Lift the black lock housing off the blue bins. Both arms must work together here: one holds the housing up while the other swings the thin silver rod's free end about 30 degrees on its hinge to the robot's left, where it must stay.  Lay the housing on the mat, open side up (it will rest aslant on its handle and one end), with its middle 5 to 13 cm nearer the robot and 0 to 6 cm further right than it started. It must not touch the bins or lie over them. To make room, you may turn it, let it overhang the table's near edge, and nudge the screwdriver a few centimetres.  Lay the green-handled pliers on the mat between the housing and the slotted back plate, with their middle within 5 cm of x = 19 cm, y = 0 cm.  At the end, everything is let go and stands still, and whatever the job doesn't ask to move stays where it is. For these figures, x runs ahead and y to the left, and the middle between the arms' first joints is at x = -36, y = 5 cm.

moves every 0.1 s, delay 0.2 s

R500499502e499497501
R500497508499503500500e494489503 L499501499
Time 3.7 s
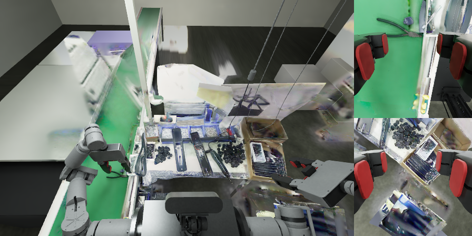C550 R639692329498583555580468551106e673643230 L407762361502600500600498502106e369699329

R498495518499507500500e488477507
R496494528499509500500e482468512
R492495537498510501500e477460519
R488497547498511501500e471455528
R484502555499512500500e465452538
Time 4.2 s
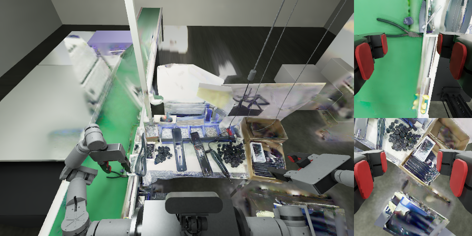C550 R636690341503585553586471541106e666632237 L407762361502600500600498502106e369699329

R478510562499512499500e460454548
R471519567499510499500e455457559
R462530570499508500500e451465567
R453543570498506501500e448475573
R444555565498504501500e446486577
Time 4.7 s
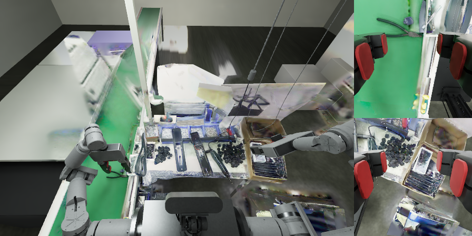C550 R622697374512586550593473524106e647612262 L407762361502600500600498502106e369699329

R435565556498502502500e446498576
R428574546498500504500e447509572
R423578533497499505500e449518566
R423578520496499506500e452524558
R425575507496498506500e457527549
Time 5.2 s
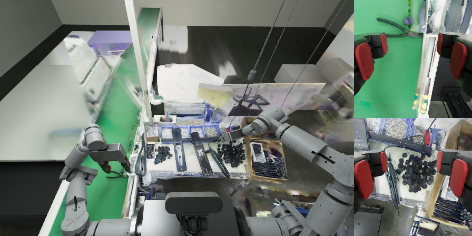C550 R587731401507588547596481521106e621611297 L407762361502600500600498502106e369699329

R431566499496498507500e464527538
R442554493496498506500e471524528
R457539492498498504500e478518519
R476523493499498502500e487511510
R492509497e495504503
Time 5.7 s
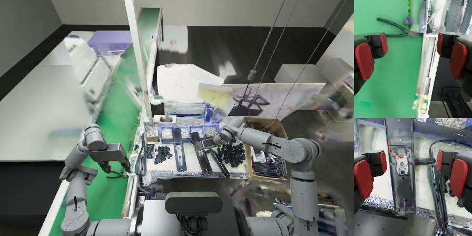C550 R554762401496591540597494523106e604622317 L407762361502600500600498502106e369699329

hold
hold
R502499500
R502499500
hold
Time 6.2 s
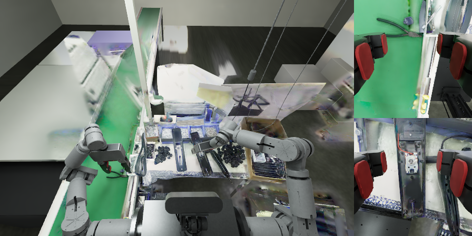C550 R551764400495592540597495524106e602626321 L407762361502600500600498502106e369699329

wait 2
R498507505499500501500e501507508
R495525516498498502500e503522523
R495540523497497502500e503535533
R498536517497498501500e502531527
R500518506e501515512
R500505501
hold
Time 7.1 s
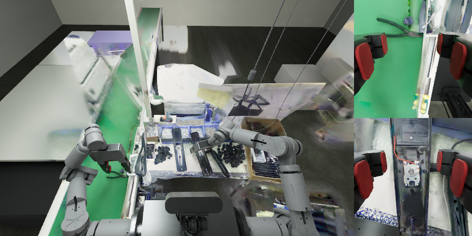C550 R550778407492593536596498527106e602635329 L407762361502600500600498502106e369699329

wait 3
R500500500500500500494
R500501501500500500494
R500501501500500500460
R500500500500500500460
R500501499500500500460
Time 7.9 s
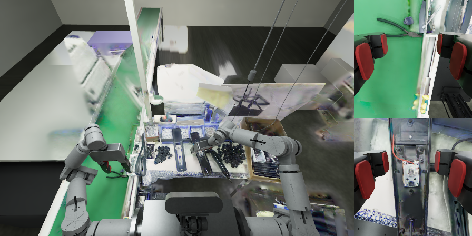C550 R550778407492593536596498528076e602636330 L407762361502600500600498502106e369699329

R499500501500500500460
R499500501500500500460
R500499501500500500460
R500500500500500500460
hold
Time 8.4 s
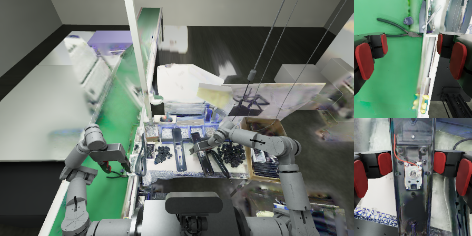C550 R550779407492593536596497527055e602636330 L407762361502600500600498502106e369699329

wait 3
R496498500
R492497500
R488497500
R486498498
R491499498
R493497498
R490494498
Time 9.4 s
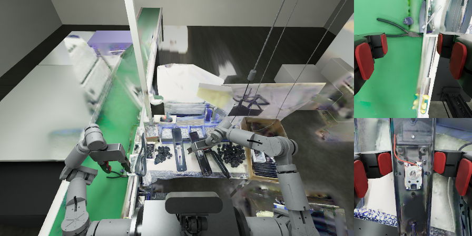C550 R545778407492593536596497528055e599636329 L407762361502600500600498502106e369699329

R492490497
R496487497
R498486496
R499490497
R500490497
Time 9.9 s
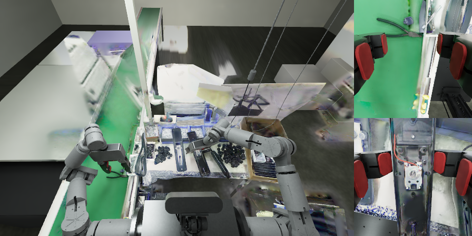C550 R542772405492593536596498527055e597634328 L407762361502600500600498502106e369699329

R500488496
R500486496
R500487496
R500493498
R500498500
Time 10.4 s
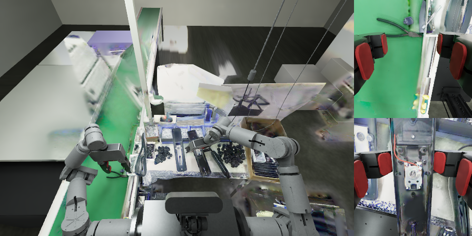C550 R543766403493593536596497527055e598631325 L407762361502600500600498502106e369699329

hold
hold
R501499498499502500490e500500500
R504498493497509501490e495500498
R506496486494518501490e488500496
R506494478492524501490e482500495
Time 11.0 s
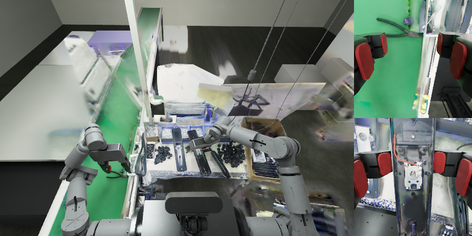C550 R543765402494594535597498522055e597631324 L407762361502600500600498502106e369699329

R504492471492527501490e480500493
R500490467492527501490e481500493
R499489467492525501490e482501493
R497490473494520501490e486500494
R497493482496512500490e491500496
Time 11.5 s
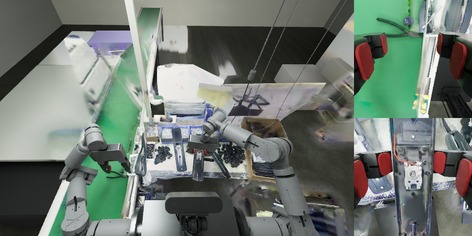C550 R544760388506598521597500476055e589631322 L407762361502600500600498502106e369699329

R499497492499504500490e496500498
hold
hold
hold
hold
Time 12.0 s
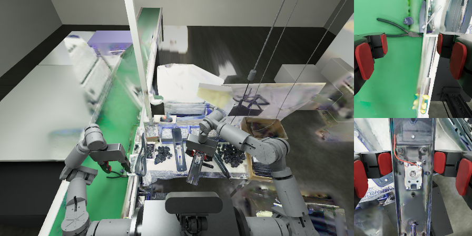C550 R543759383507598517594499466055e586631320 L407762361502600500600498502106e369699330

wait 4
L504500501e501500501
L517501503501498498500e505500503
L534502506501496496500e510501506
L551502507502495493500e516500510
L566500507502494491500e520500512
L578498503501492490500e525498514
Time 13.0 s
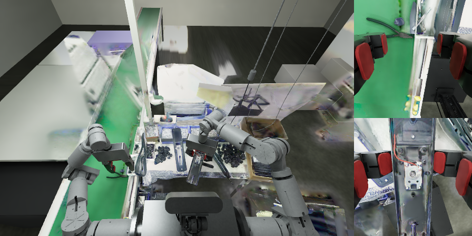C550 R543759383507598517594499466055e586631320 L419763363507600502599492508106e373699332

L588496498500491489500e530497516
L594494490498491488500e533497515
L597492482497492488500e534495514
L596489474495492488500e535494513
L593487467494492488500e536494511
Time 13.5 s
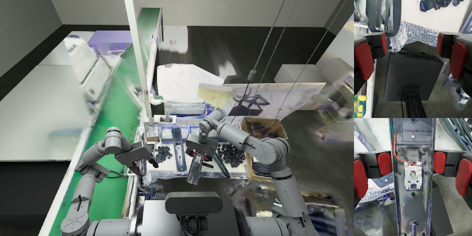C550 R543759383507598517594499466055e586630320 L465761361527596504593473524106e387698339

L587486460493493489500e535493509
L578486456492493491500e534493507
L568486455491494492500e531493506
L557487457492496493500e526494504
L544489463493497495500e522494502
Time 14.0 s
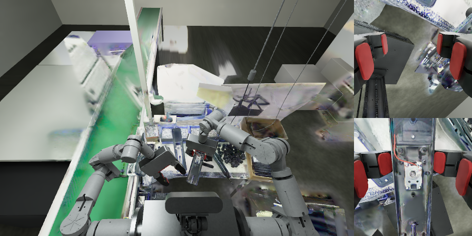C550 R543759383507598517594499466055e586630320 L508754341544590496583461541106e404695344

L531492471494497497500e516496501
L517496482497498498500e509497501
L506499493e503499500
hold
hold
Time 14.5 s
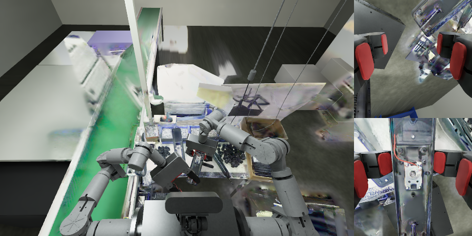C550 R543759383507598517594499466055e586630320 L522750327549586490579460547106e412694344

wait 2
L500508501e502510498
L499523501e503530495
L499527500e504534493
L499515500e502518496
L500504500
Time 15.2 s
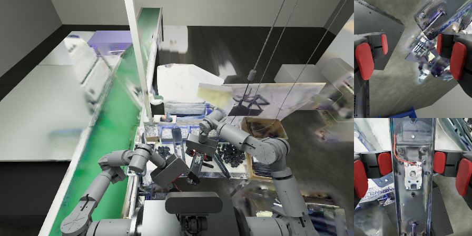C550 R543759383507598517594499466055e586630320 L522757328550586490578460548106e412699344

L500500500
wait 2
L497500501
L494500502
L496500501e508515495
L496500501e511517494
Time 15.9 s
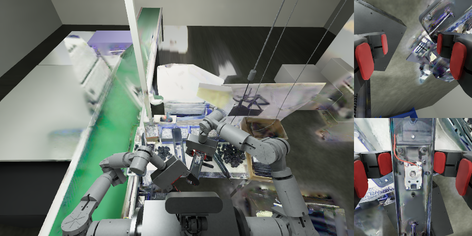C550 R543759383507598517594499466055e586630320 L521758329550586491579460547106e413704342

L496500501
L495500502
L496500502
L496500502e504508497
L496500501e505509497
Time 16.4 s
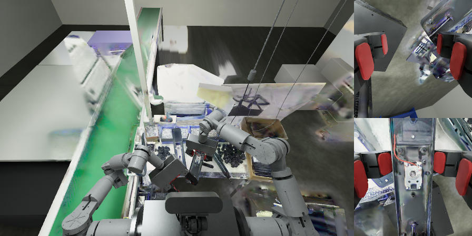C550 R543759383507598517594499466055e586630320 L519758329550586491579460547106e414708341

L496500500
L497500501
L497500501
L497500501
L497500501
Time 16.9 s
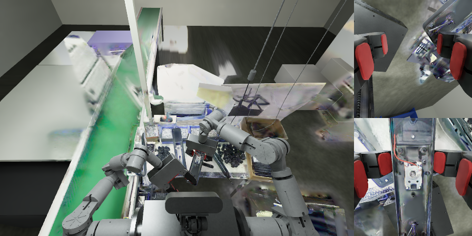C550 R543759383507598517594499466055e586630320 L518758330550586491579460547106e414710340

L498500501
L498500500
L498500500
L497500501e502504498
L497500501e503504498
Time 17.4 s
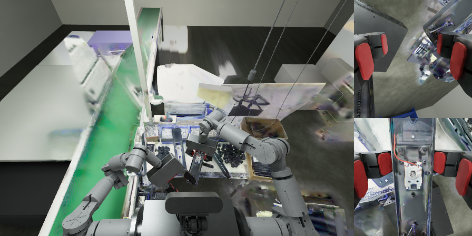C550 R543759383507598518594499466055e586630320 L517758331550586491579460547106e413710340

L496501501
L498500501
L498500501
L498501501
hold
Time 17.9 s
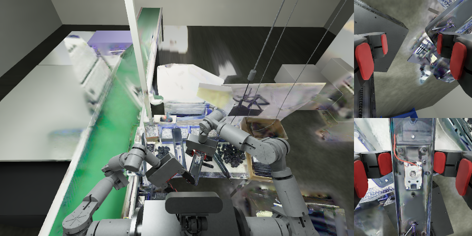C550 R543759383507598518594499466055e586630320 L515758331550586491579460547106e413711340

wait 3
L500497499
L500494499
L499493500
L497493502
L496496503
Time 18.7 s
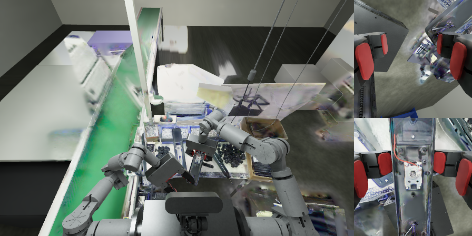C550 R543759383507598518594499466055e586630320 L514756331550586491579460547106e413711340

L496499503
L496500503
L496500503
L496500503
L497500502
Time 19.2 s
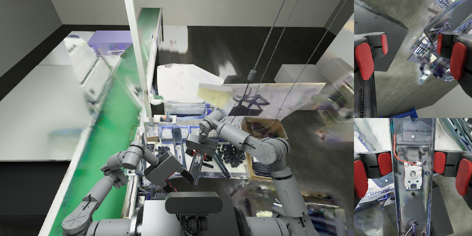C550 R543759383507598518594499466055e586630320 L513755332550586491579460547106e412710341

L498500502
L498501501
L499502501
L499503500
L499502500
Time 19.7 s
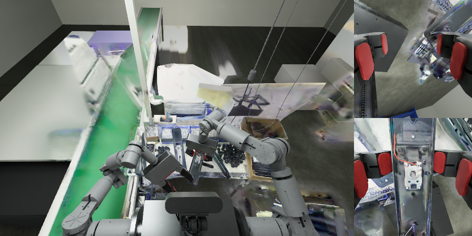C550 R543759383507598518594499466055e586630320 L512755333550586491579460547106e411710340

L500502500
L500503500
L500503501
L500502501
L500502500
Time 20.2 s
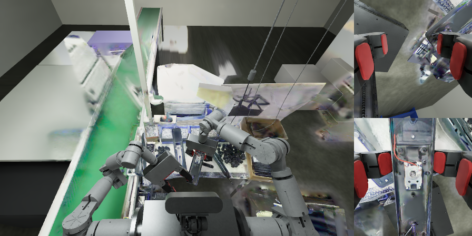C550 R543759383507598518594499466055e586630320 L511756333550586490579460547106e411710340

L500502500
L500502500
hold
L500502500
hold
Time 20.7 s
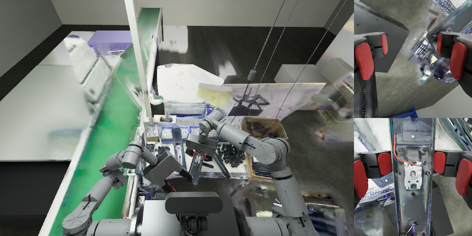C550 R543759383507598518594499466055e586630320 L511757334549586490579460547106e410711340

hold
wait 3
L500501500
L500502500
hold
hold
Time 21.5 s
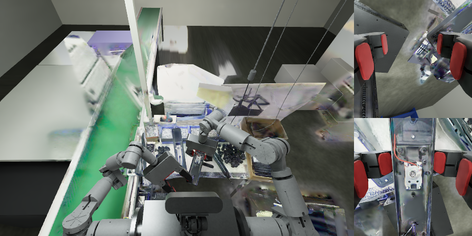C550 R543759383507598518594499466055e586630320 L512758334550586490579460547106e410712340

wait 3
L501501500
L501501499
L501500498
L501500498
L501500498
L501500498
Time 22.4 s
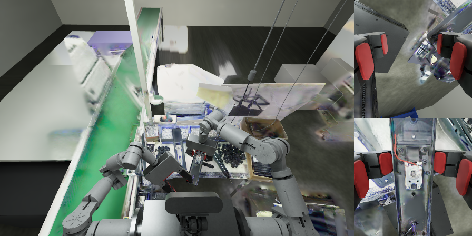C550 R543759383507598518594499466056e586630320 L512758333550586491579460547106e410712340

hold
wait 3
L501500499
hold
L501500499
hold
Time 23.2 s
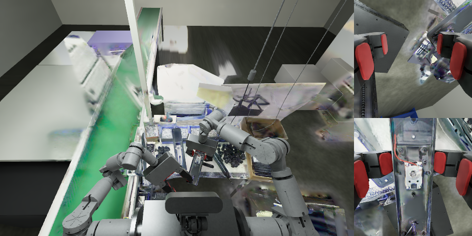C550 R543759383507598518594499466056e586630320 L512758333550586491579460547106e411712340

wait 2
L500498500
L500496499
L501492499
L501488499
L500486499
L500486499
L500486499
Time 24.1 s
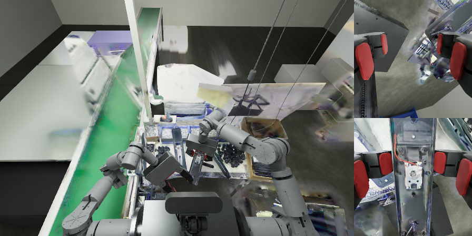C550 R543759383507598518594499466056e586630320 L512754332549586491579460547106e412709341

L500490499
L500496499
hold
hold
hold
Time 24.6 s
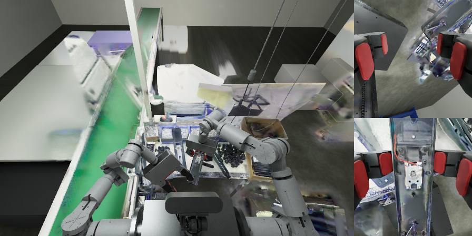C550 R543759383507598518594499466056e586630320 L512750332550586491579460547106e410705342

L493503507500499502500e496499500
L472512525500494505500e483497501
L442521547500488510500e465494500
L411526562499482514500e450489497
L385524567499477517500e440484493
L364517562498474518500e434479486
L352507549497473517500e431476479
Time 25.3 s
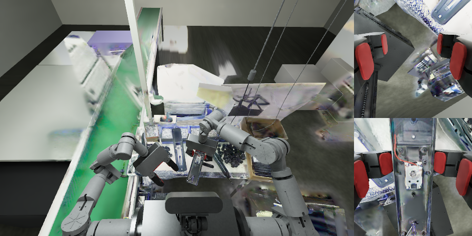C550 R543759383507598518594499466056e586630320 L478760355533594500571476566106e393701339

L348497532496472516500e433473472
L355489513496473514500e439472467
L371482498497475511500e448474465
L394481487497479508500e458478466
L422483485498484506500e470482472
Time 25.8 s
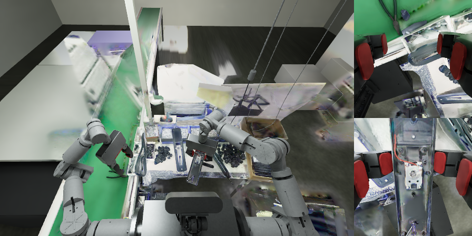C550 R543759383507598518594499466056e586630320 L403759369505600502535496594106e364689327

L455489489499491503500e483489483
L483496495499497501500e494496493
L497499499
hold
hold
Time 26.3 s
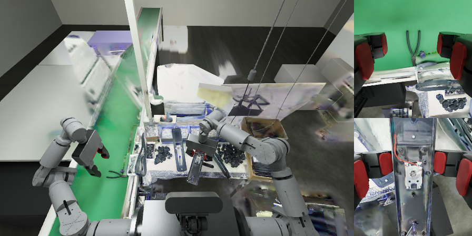C550 R543759383507598518594499466056e586631321 L381754365500600500519500598106e353683318

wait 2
R501504502498499500490e501506506
R505516504494496500490e503519519
R513532506489492501490e507534530
R521543504486491501490e510545536
R526548499486491501490e510551534
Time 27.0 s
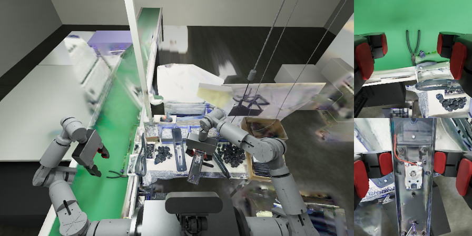C550 R545765385505599510596498472056e587638326 L381754365500600500520500598106e353683318

R527547494487493501490e509547526
R518532494491495501490e505533516
R507513495496498500490e501514506
R502503498
hold
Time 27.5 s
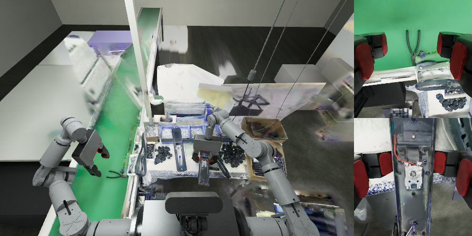C550 R557783385504600493598494484056e591656338 L381754365500600500520500598106e353683318

hold
hold
R500500500500500500540
R500500500500500500540
R500500500500500500540
R500500500500500500523
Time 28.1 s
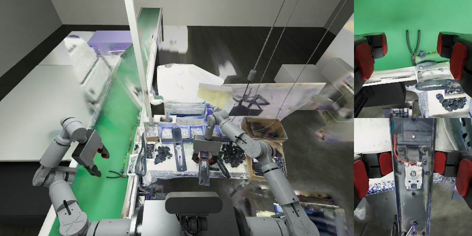C550 R556782385504600493598495484087e591656338 L381754365500600500520500598106e353683318

R500500500500500500535
R500500500500500500508
hold
hold
hold
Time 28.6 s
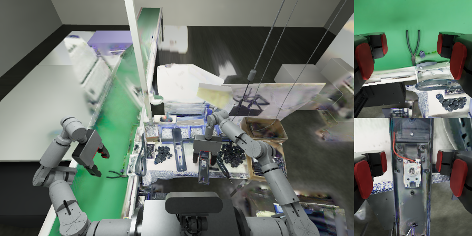C550 R556782385504600493598495484106e591655337 L381754365500600500520500598106e353683318

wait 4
R501486498e502492497
R502461495e504478492
R502456494e503475490
R501476497e502486494
R500494500
hold
hold
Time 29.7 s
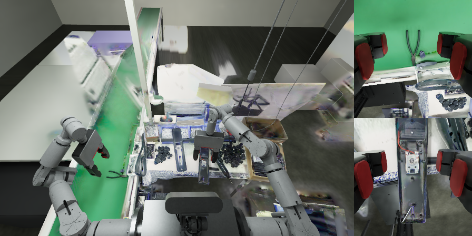C550 R555769383503600494599496483106e592648335 L381754365500600500520500598106e353683318

hold
R504499500e504497500
R515494503501501499500e512489498
R529487505503501499500e522479495
R540479506504502499500e532469490
R546473503504502499500e538466485
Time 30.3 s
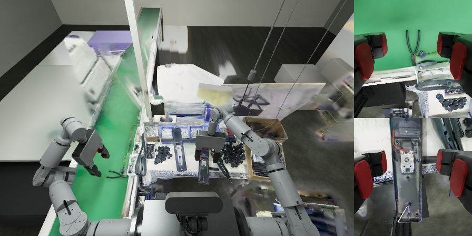C550 R561766383504600495598495483106e597644333 L381754365500600500520500598106e353683318

R547470498505501500500e543463479
R543469492505501501500e547462472
R536469487506500503500e548465467
R529472483506499504500e547469463
R520475481505499504500e541476464
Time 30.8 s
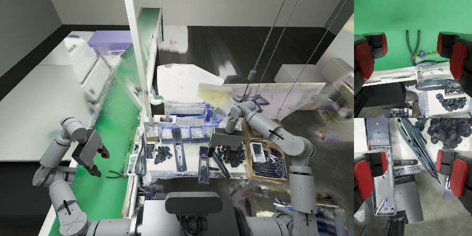C550 R583752380503600503598497481106e618627323 L381754365500600500520500598106e353683318

R513480481504499504500e534483468
R507486484504499504500e527488473
R503491491503499503500e516493483
R501496497e506498494
hold
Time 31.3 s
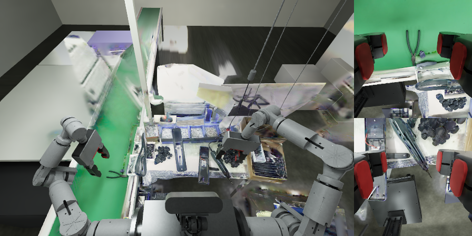C550 R589743371496599510598505484106e634618309 L381754365500600500520500598106e353683318

hold
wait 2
L500508501e498505497
L501529503500499500500e495516494
L501552504e493528489
L501567501e492535485
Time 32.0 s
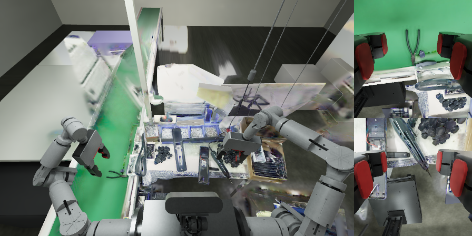C550 R589743371496599510598506484106e635617307 L382758366500600500520500598106e352687317

L501569497e492534482
L501559494500501500500e493528482
L501538495e495517487
L500516497e498507494
L500503499
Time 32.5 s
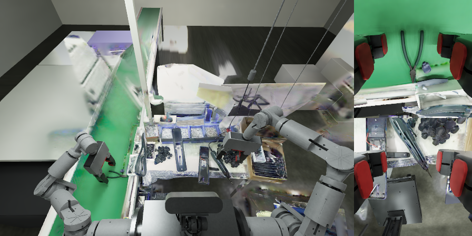C550 R589743371496599510599506484106e635617307 L383789363500600499521501598106e349699311

hold
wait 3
L499501501
L499502501
L499502501
L499502501
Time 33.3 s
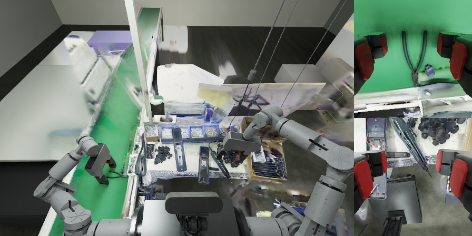C550 R589743371496599510598506484106e635617307 L383789364500600500520500598106e349701310

L499502501
L499502501
L499502501
L499502502
L499502502
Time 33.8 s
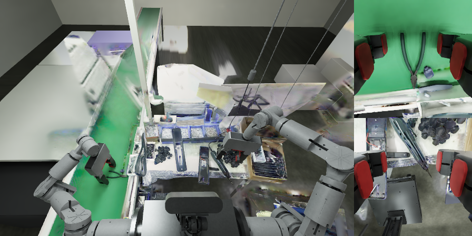C550 R589743371496599510599506484106e635617307 L382790365500600500520500598106e349701310

L499502501
hold
hold
hold
hold
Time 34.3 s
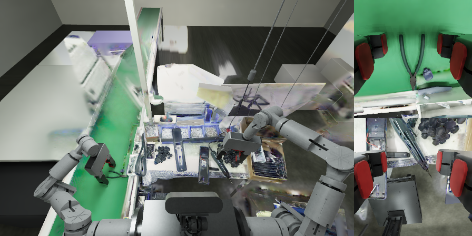C550 R589743371496599510599506484106e635617307 L382791365500600500520500598106e349701310

hold
L500500500500499500480
L500501501500499500480
L500502500500500500496
L500502500500500500478
L500502500500500500475
L501502500500500500485
L500502500500500500463
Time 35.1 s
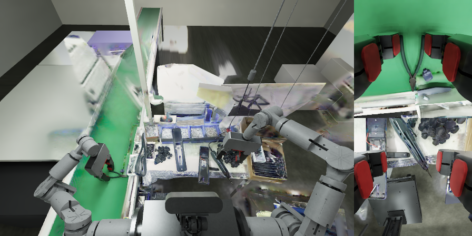C550 R589743371496599510599506484106e635617307 L381791365500600500520500598052e349701310

L500501500500500500478
L500501500500499500489
L500501500500499500489
L500500500500500500489
hold
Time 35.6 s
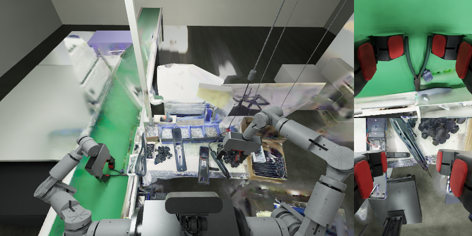C550 R589743371496599510599506484106e635617307 L381792365500600500520500598025e349701310

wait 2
L500498500
L500496500
L499493500
L497490501
L497488500
L497486500
L498488500
L499494500
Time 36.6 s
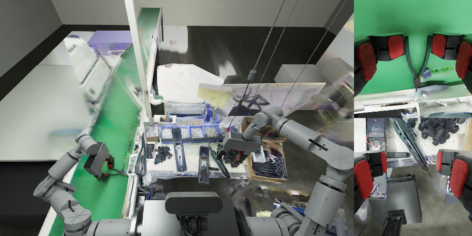C550 R589743371496599510599506484106e635617307 L381787366500600500520500598025e349700310

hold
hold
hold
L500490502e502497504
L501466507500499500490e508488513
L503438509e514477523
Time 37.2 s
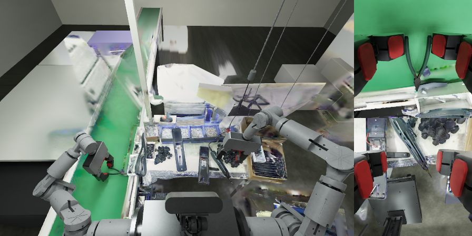C550 R589743371496599510599506484106e635617307 L380784365500600500520500598025e350696312

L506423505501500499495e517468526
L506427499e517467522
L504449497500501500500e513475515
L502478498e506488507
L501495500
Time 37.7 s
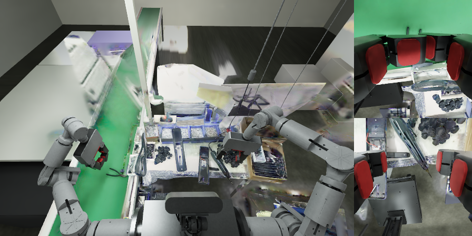C550 R589743371496599510599506484106e635617307 L382752367500600501520499598002e355686320

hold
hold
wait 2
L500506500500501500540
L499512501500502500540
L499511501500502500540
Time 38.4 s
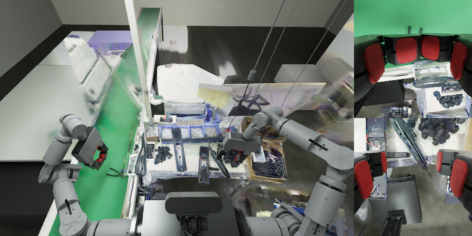C550 R589743371496599510599506484106e635617307 L382751367500600501520499598003e356685322

L499511500500502501540
L500513501500502500540
L499515501500503500535e495503494
L499515501500503500540e495503494
L500509500500501500514
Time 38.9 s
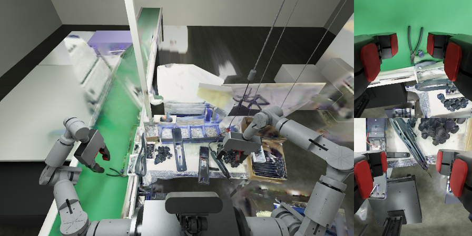C550 R589743371496599510599506484106e635617307 L382758368500600501524499597096e355688320

L500509500500501500500
L499511501500502500510
L499512501500503500500
L499511501
L500510501500502500500
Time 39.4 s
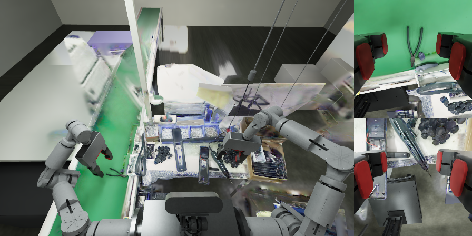C550 R589743371496599510599506484106e635617307 L382763368501600501528499596106e354690318

L500509500
L500508500
L499507501500501500500
L499507501
L500506501500502500500
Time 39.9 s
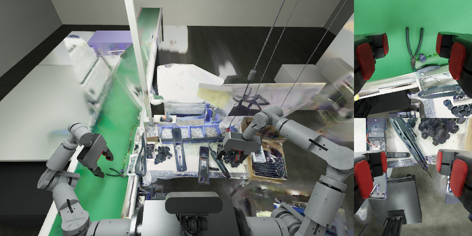C550 R589743371496599510599506484106e635617307 L382768368501600501530499595106e353693317

L500505500
L500504500
L500505500
L500504500
L500504501500501500500
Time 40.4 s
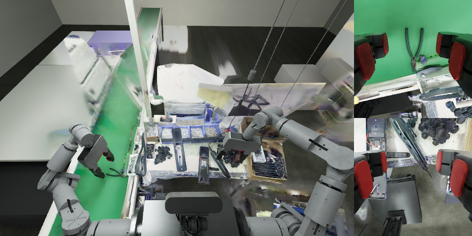C550 R589743371496599510599506484106e635617307 L382771368501600501532499595106e353694317

L499503501
L499503500
hold
L500501500
L500502501500501500500
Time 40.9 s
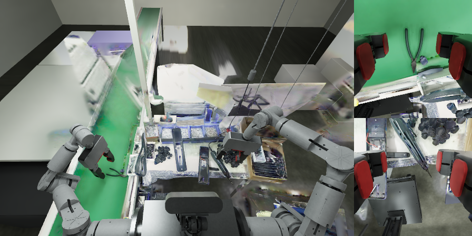C550 R589743371496599510599506484106e635617307 L382772368501600501533499594106e353695316

L500503501
L500502500
L500502500
L500502500
L500502500
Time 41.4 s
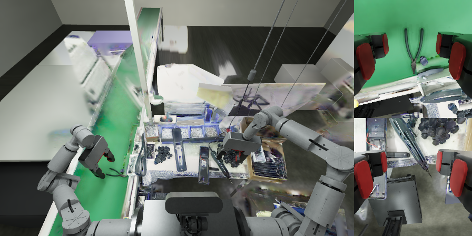C550 R589743371496599510599506484106e635617307 L382773368501600501534499594106e352695316

L500503500500501500500
L500503500
L500502500
hold
hold
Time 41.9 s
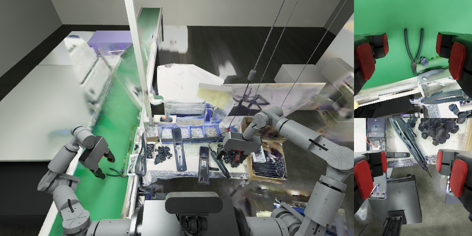C550 R589743371496599510599506484106e635617307 L382774368501600501534499594106e352697315

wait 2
L499515502e499507497
L497543505e497520490
L495549504e496522488
L497527501e497512492
L499506500
hold
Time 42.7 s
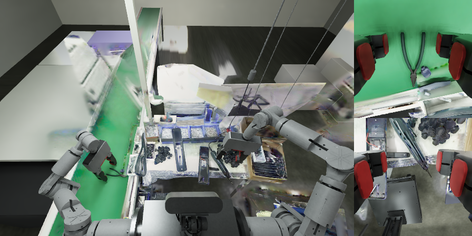C550 R589743371496599510599506484106e635617307 L381790369500600499535500594106e352702313

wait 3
L500501501501500500484
L501501502501500500484
L500501502500500500510
L500502501500500500485
L500502501500500500483
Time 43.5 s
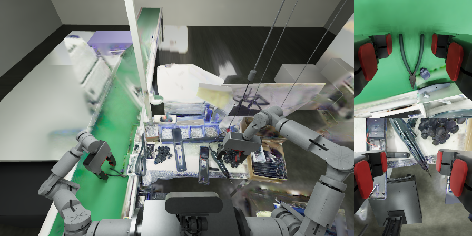C550 R589743371496599510599506484106e635617307 L380789370500600501534499594092e351702312

L500502500500500500525
L500502500500500500495
L500502500500500500511
L500502499
L500503499
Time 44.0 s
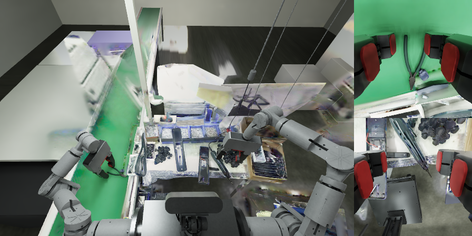C550 R589743371496599510599506484106e635617307 L380789371501600502535498594068e351702312

L500503500
L499502500
L500504497
hold
L501502496
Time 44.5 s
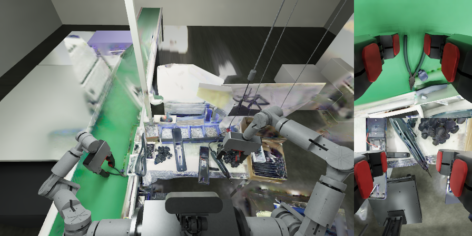C550 R589743371496599510599506484106e635617307 L380789372501600502534497594068e351703312

L500501498500500500479
L500502499500500500475
L500503499500500500475
L500502499500500500462
L500502499
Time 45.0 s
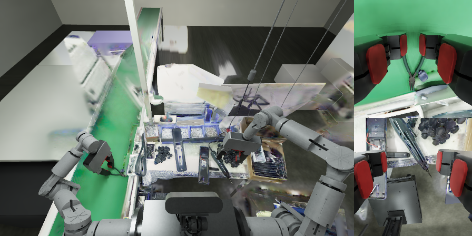C550 R589743371496599510599506484106e635617307 L380790371500600502535498594011e351703312

hold
hold
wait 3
L500494500
L500488500
L501490500
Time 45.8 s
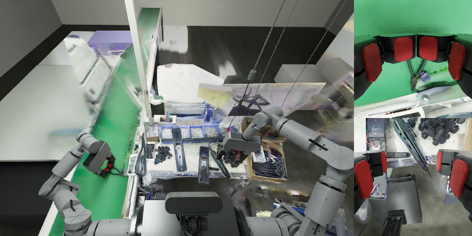C550 R589743371496599510599506484106e635617307 L380791371500600502535498594001e352703312

L500490500
L500488500
L500492500
L500494500500500500540
L500494500500500500540
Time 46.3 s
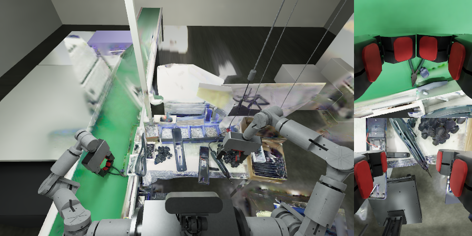C550 R589743371496599510599506484106e635617307 L380785371500600502535498594001e352701313

L500496500500500500540
L500499500500500500540
L500499500500500500540
L500500500500500500535
L500500500500500500540
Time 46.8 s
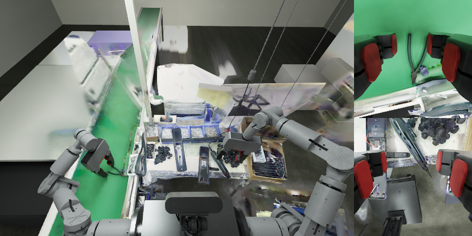C550 R589743371496599510599506484106e635617307 L380784371500600502535499594064e352700314

L500500500500500500514
hold
L500500500500500500509
hold
hold
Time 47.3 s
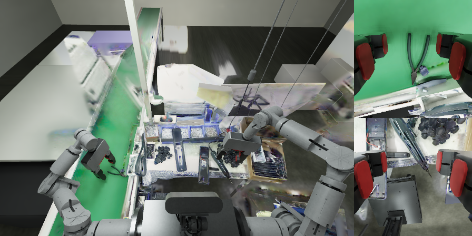C550 R589743371496599510599506484106e635617307 L380784371500600502535498594106e352700314

L503506503500503500500e503502503
L507517509499510500500e507506507
L507519510499511500500e508507507
L504510506500506500500e504504503
L500502502
hold
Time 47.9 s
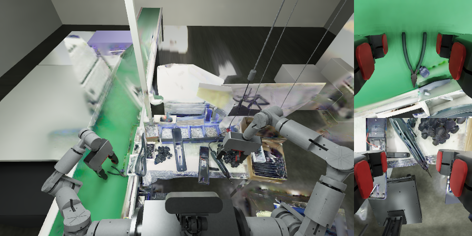C550 R589743371496599510599506484106e635617307 L382789373500600500545500589106e354702316

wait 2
L500501500
L500502501
L500502501
L499502501
L499502501
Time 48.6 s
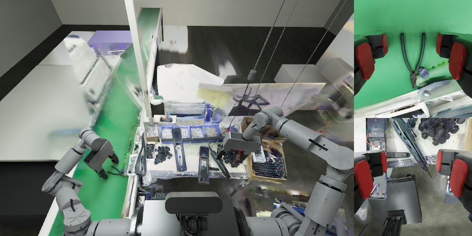C550 R589743371496599510599506484106e635617307 L382789374500600501545499589106e354702316

L499502501
L500502501
hold
hold
hold
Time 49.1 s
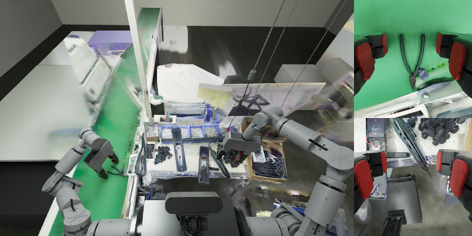C550 R589743371496599510599506484106e635617307 L382790374500600501545499589106e354702316

hold
L500500500500500500480
L500500500500500500480
L500501500500500500496
L500502500500500500478
L500502500500500500475
L500502501500500500490
L500502500500500500465
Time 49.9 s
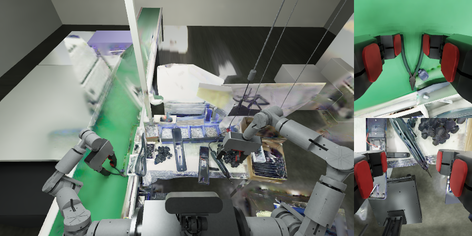C550 R589743371496599510599506484106e635617307 L382790374500600501545499589050e354703316

L500501500500500500478
L500500500500500500488
L500500500500500500489
L500500500500500500489
hold
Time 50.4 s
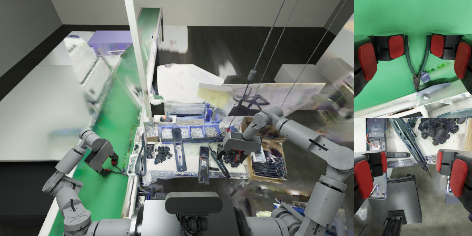C550 R589743371496599510599506484106e635617307 L382791374500600501545499589025e354703316

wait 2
L497499499
L495497499
L493498498
L493499498
L493499499
L496499499
L496499499
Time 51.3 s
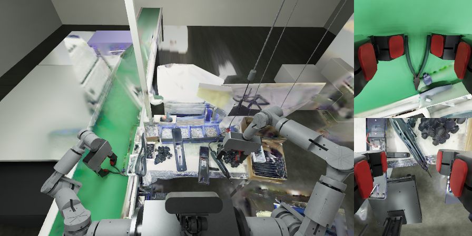C550 R589743371496599510599506484106e635617307 L379791374500600501546499589025e353702315

L495500499
L495500499
L496500499
L497500499
L498499500500500500534
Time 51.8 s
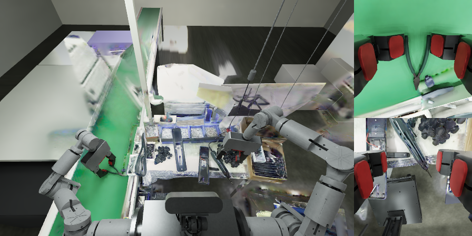C550 R589743371496599510599506484106e635617307 L376790373500600501546499589025e352702313

L500497500500500500534
L500496500500500500540
L500496500500500500526
L501497500500500500540
L501498501500500500538
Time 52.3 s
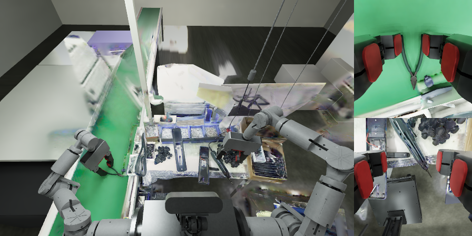C550 R589743371496599510599506484106e635617307 L376789374500600501546499589072e352701313

L501499502500500500523
L501499502500500500506
hold
L501500501
L501500502
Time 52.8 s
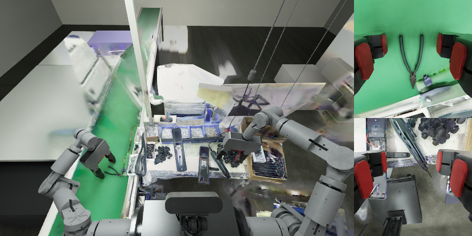C550 R589743371496599510599506484106e635617307 L376788374500600502545498589106e352701314

L501499502
L501499502
L501500502
hold
hold
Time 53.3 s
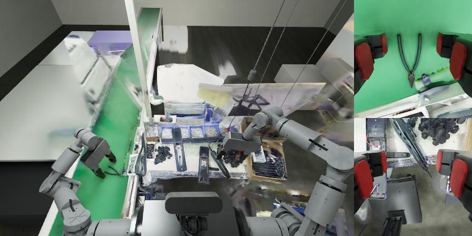C550 R589743371496599510599506484106e635617307 L377788375501600501545498589106e352701314

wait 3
L500500499
L499501498
L499502497501499500500
L499501498
L499502497
L500501498
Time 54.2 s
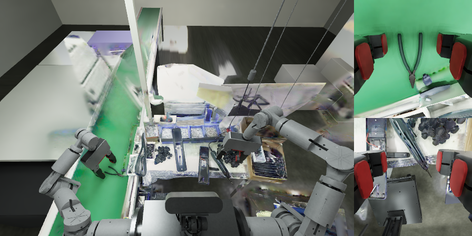C550 R589743371496599510599506484106e635617307 L377789374500600501545499589106e352701314

L500501498501499499500
L499501498
L499502497
L500501498
L500501499
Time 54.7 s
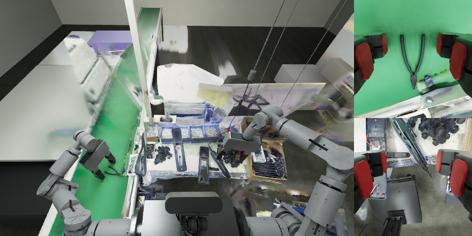C550 R589743371496599510599506484106e635617307 L376789373501600503545497589106e351701312

L500502500
L500503500
L500502500
hold
hold
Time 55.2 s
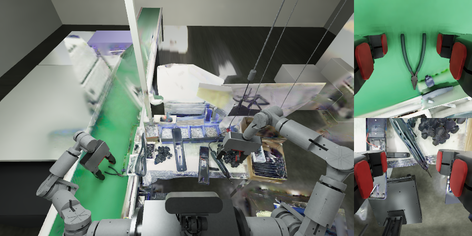C550 R589743371496599510599506484106e635617307 L377790373501600503545497589106e350702311

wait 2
L500501500500500500480
L500501500500499500480
L500501500500500500495
L500502500500500500478
L500502500500500500475
L500502500500500500485
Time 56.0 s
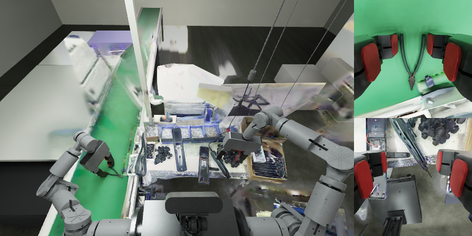C550 R589743371496599510599506484106e635617307 L377791373501600502544497590056e350702311

L500502500500500500462
L500502500500500500479
L500501500500500500490
L500501500500500500491
L500500500500500500491
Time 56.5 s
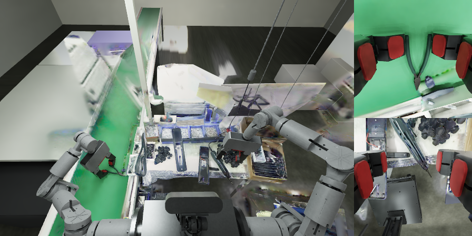C550 R589743371496599510599506484106e635617307 L377792373501600502544497590023e350702311

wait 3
L500499500
L500498500
L500493499
L499488499
L499489500
L500495500
hold
hold
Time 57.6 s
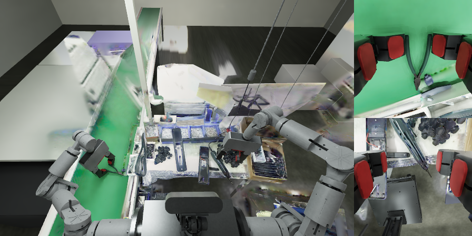C550 R589743371496599510599506484106e635617307 L376788373501600503544497590023e350701311

hold
L500498500
L500496500
L500492500
L500490500
L500488500
L500486499
L500488499
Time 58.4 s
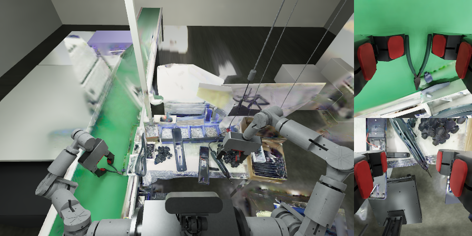C550 R589743371496599510599506484106e635617307 L376784373501600503545497589023e350699312

L500488500
L500487500
L499485500
L500489500
L500489500
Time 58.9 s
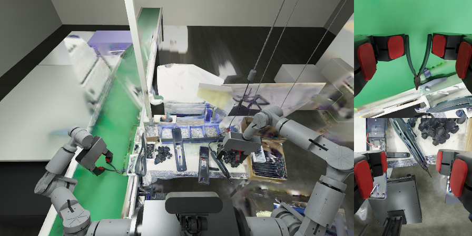C550 R589743371496599510599506484106e635617307 L375777372501600503544497590023e350696313

L500487499
L500486499
L500486500
L500491500
L500491500
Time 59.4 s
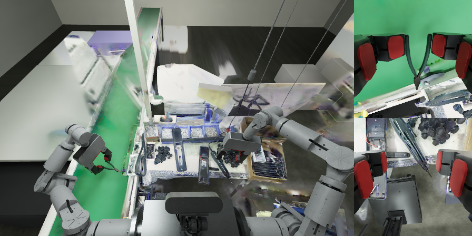C550 R589743371496599510599506484106e635617307 L375771372501600503544497590023e351693315

L500488500
L500485500
L500485500
L500491500
L500491500e504500504
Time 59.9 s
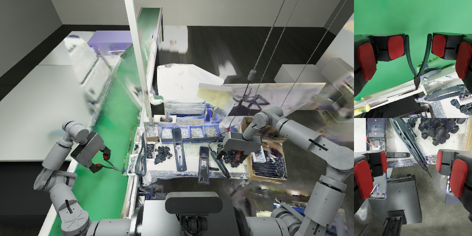C550 R589743371496599510599506484106e635617307 L375765372501600503544497590023e352690316

L500487499e505499505
L500485500
L500487500
L500487500
L500486500
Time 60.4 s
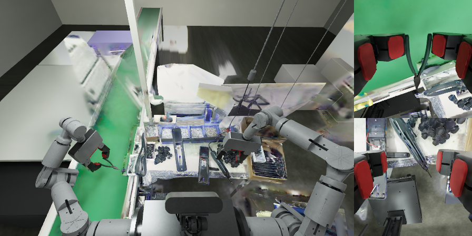C550 R589743371496599510599506484106e635617307 L375759372501600503544497590024e353687318

L500487500
L500488499
L500488499
L500490500
L500493500
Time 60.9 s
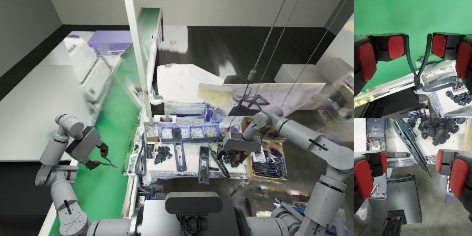C550 R589743371496599510599506484106e635617307 L375752372501600503543496590024e354684319

L500497500
hold
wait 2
L504501503500501500491e502501502
L517505513501506499491e509503509
L535510526502512498491e518505517
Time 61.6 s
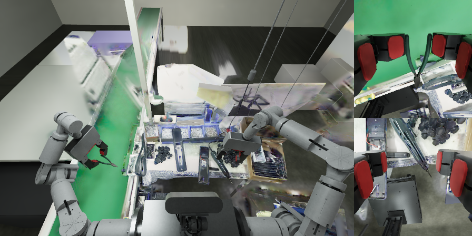C550 R589743371496599510599506484106e635617307 L376750372501600503544497590024e357683322

L553513537504517498491e528506524
L570515544505522498491e538507529
L586515549507527498491e547507532
L600514549508531499491e556506532
L612512546510534500491e564504530
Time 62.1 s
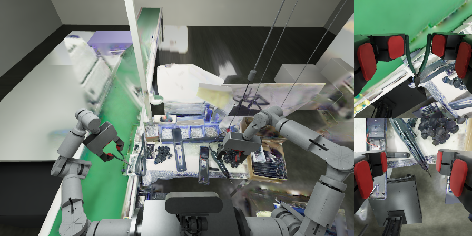C550 R589743371496599510599506484106e635617307 L405757391507599509571489569024e372685333

L620507541512535500491e568502524
L627502533513536501491e572500518
L630496524515537502491e574497512
L629490514516536502491e572495504
L623485505517534502491e568494498
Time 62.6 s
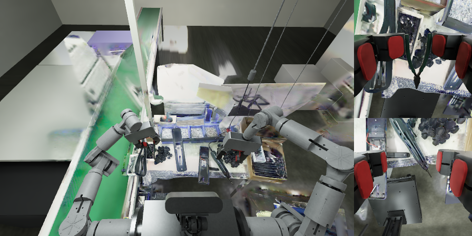C550 R589743371496599510599506484106e635617307 L468760410515596523598482509024e405686344

L614482497516531502491e561492493
L602480491515527502491e554491490
L583480489513522502491e544492489
L561484489510517502491e532494490
L536490493506510501491e518496494
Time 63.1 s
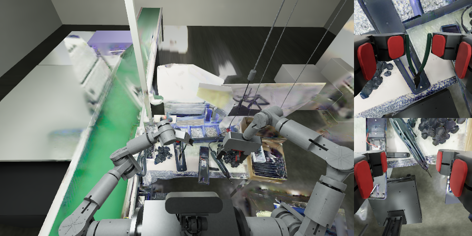C550 R589743371496599510599506484106e635617307 L523752409528588537588492454024e434683342

L514496497502504500491e506499498
L502499500
hold
hold
hold
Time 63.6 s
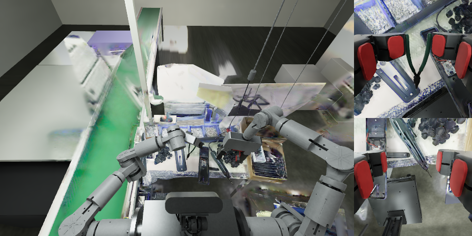C550 R589743371496599510599506484106e635617307 L533749407531587539583495445024e441684340

L504523505e500514500
L509568511499502500491e501538498
L509580508498503500491e501543496
L504544501e500523497
L501511500
L502499501
hold
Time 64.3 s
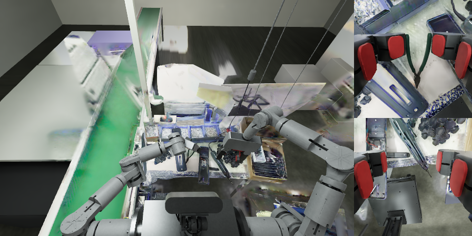C550 R589743371496599510599506484106e635617307 L534773410531587537582495444024e441694339

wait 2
L500500500500500500540
L500500500500500500540
L500500500500500500540
L500500500500499500509e502505498
L500499500500499500527e502505498
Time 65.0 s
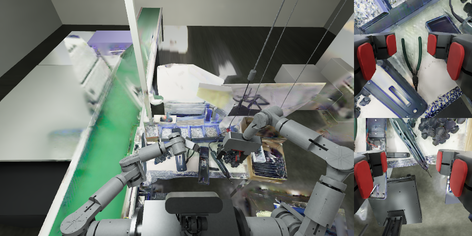C550 R589743371496599510599506484106e635617307 L534773411531587538582495443035e441694339

L500499500
L498497498500500500527
L498493498500500500507
L497489498500500500540
L495487497500500500540e501504499
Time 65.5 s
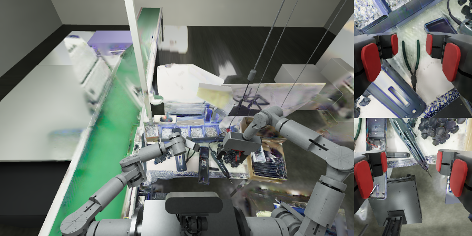C550 R589743371496599510599506484106e635617307 L535771410532587538582495443072e441694339

L495486497500500500512e502505498
L495487497
L496487496
L496486497
L495486497
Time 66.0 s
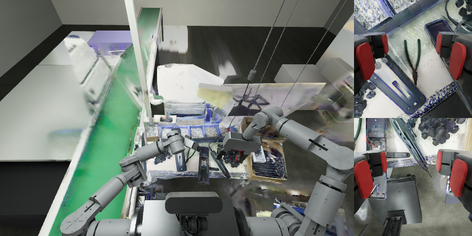C550 R589743371496599510599506484106e635617307 L533764408532587538582495443106e441694339

L496487497
L496488497e503500499
L496487497e503500499
L494487498
L496486496
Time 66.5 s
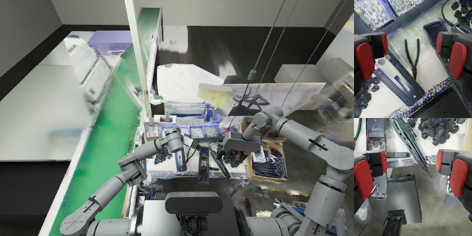C550 R589743371496599510599506484106e635617307 L530757408531587538583495444106e440692340

L496486497
L495486497
L495486497
L496487496
L498493498
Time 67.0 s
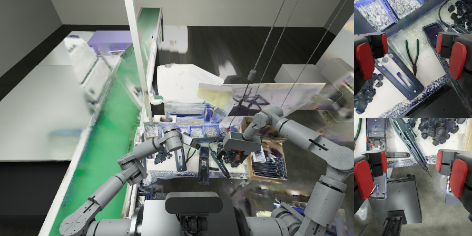C550 R589743371496599510599506484106e635617307 L529750405532587538582495443106e440689340

hold
hold
hold
hold
hold
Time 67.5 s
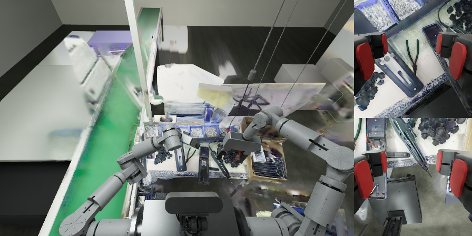C550 R589743371496599510599506484106e635617307 L528748405532587538582495443106e440688340

hold
hold
hold
hold
hold
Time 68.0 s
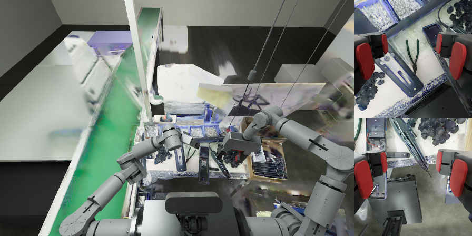C550 R589743371496599510599506484106e635617307 L528748405532587538582495443106e440688340

hold
hold
hold
hold
hold
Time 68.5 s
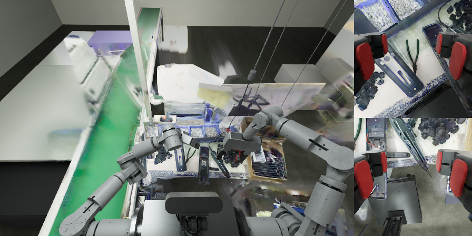C550 R589743371496599510599506484106e635617307 L528748405532587538582495443106e440688340

done
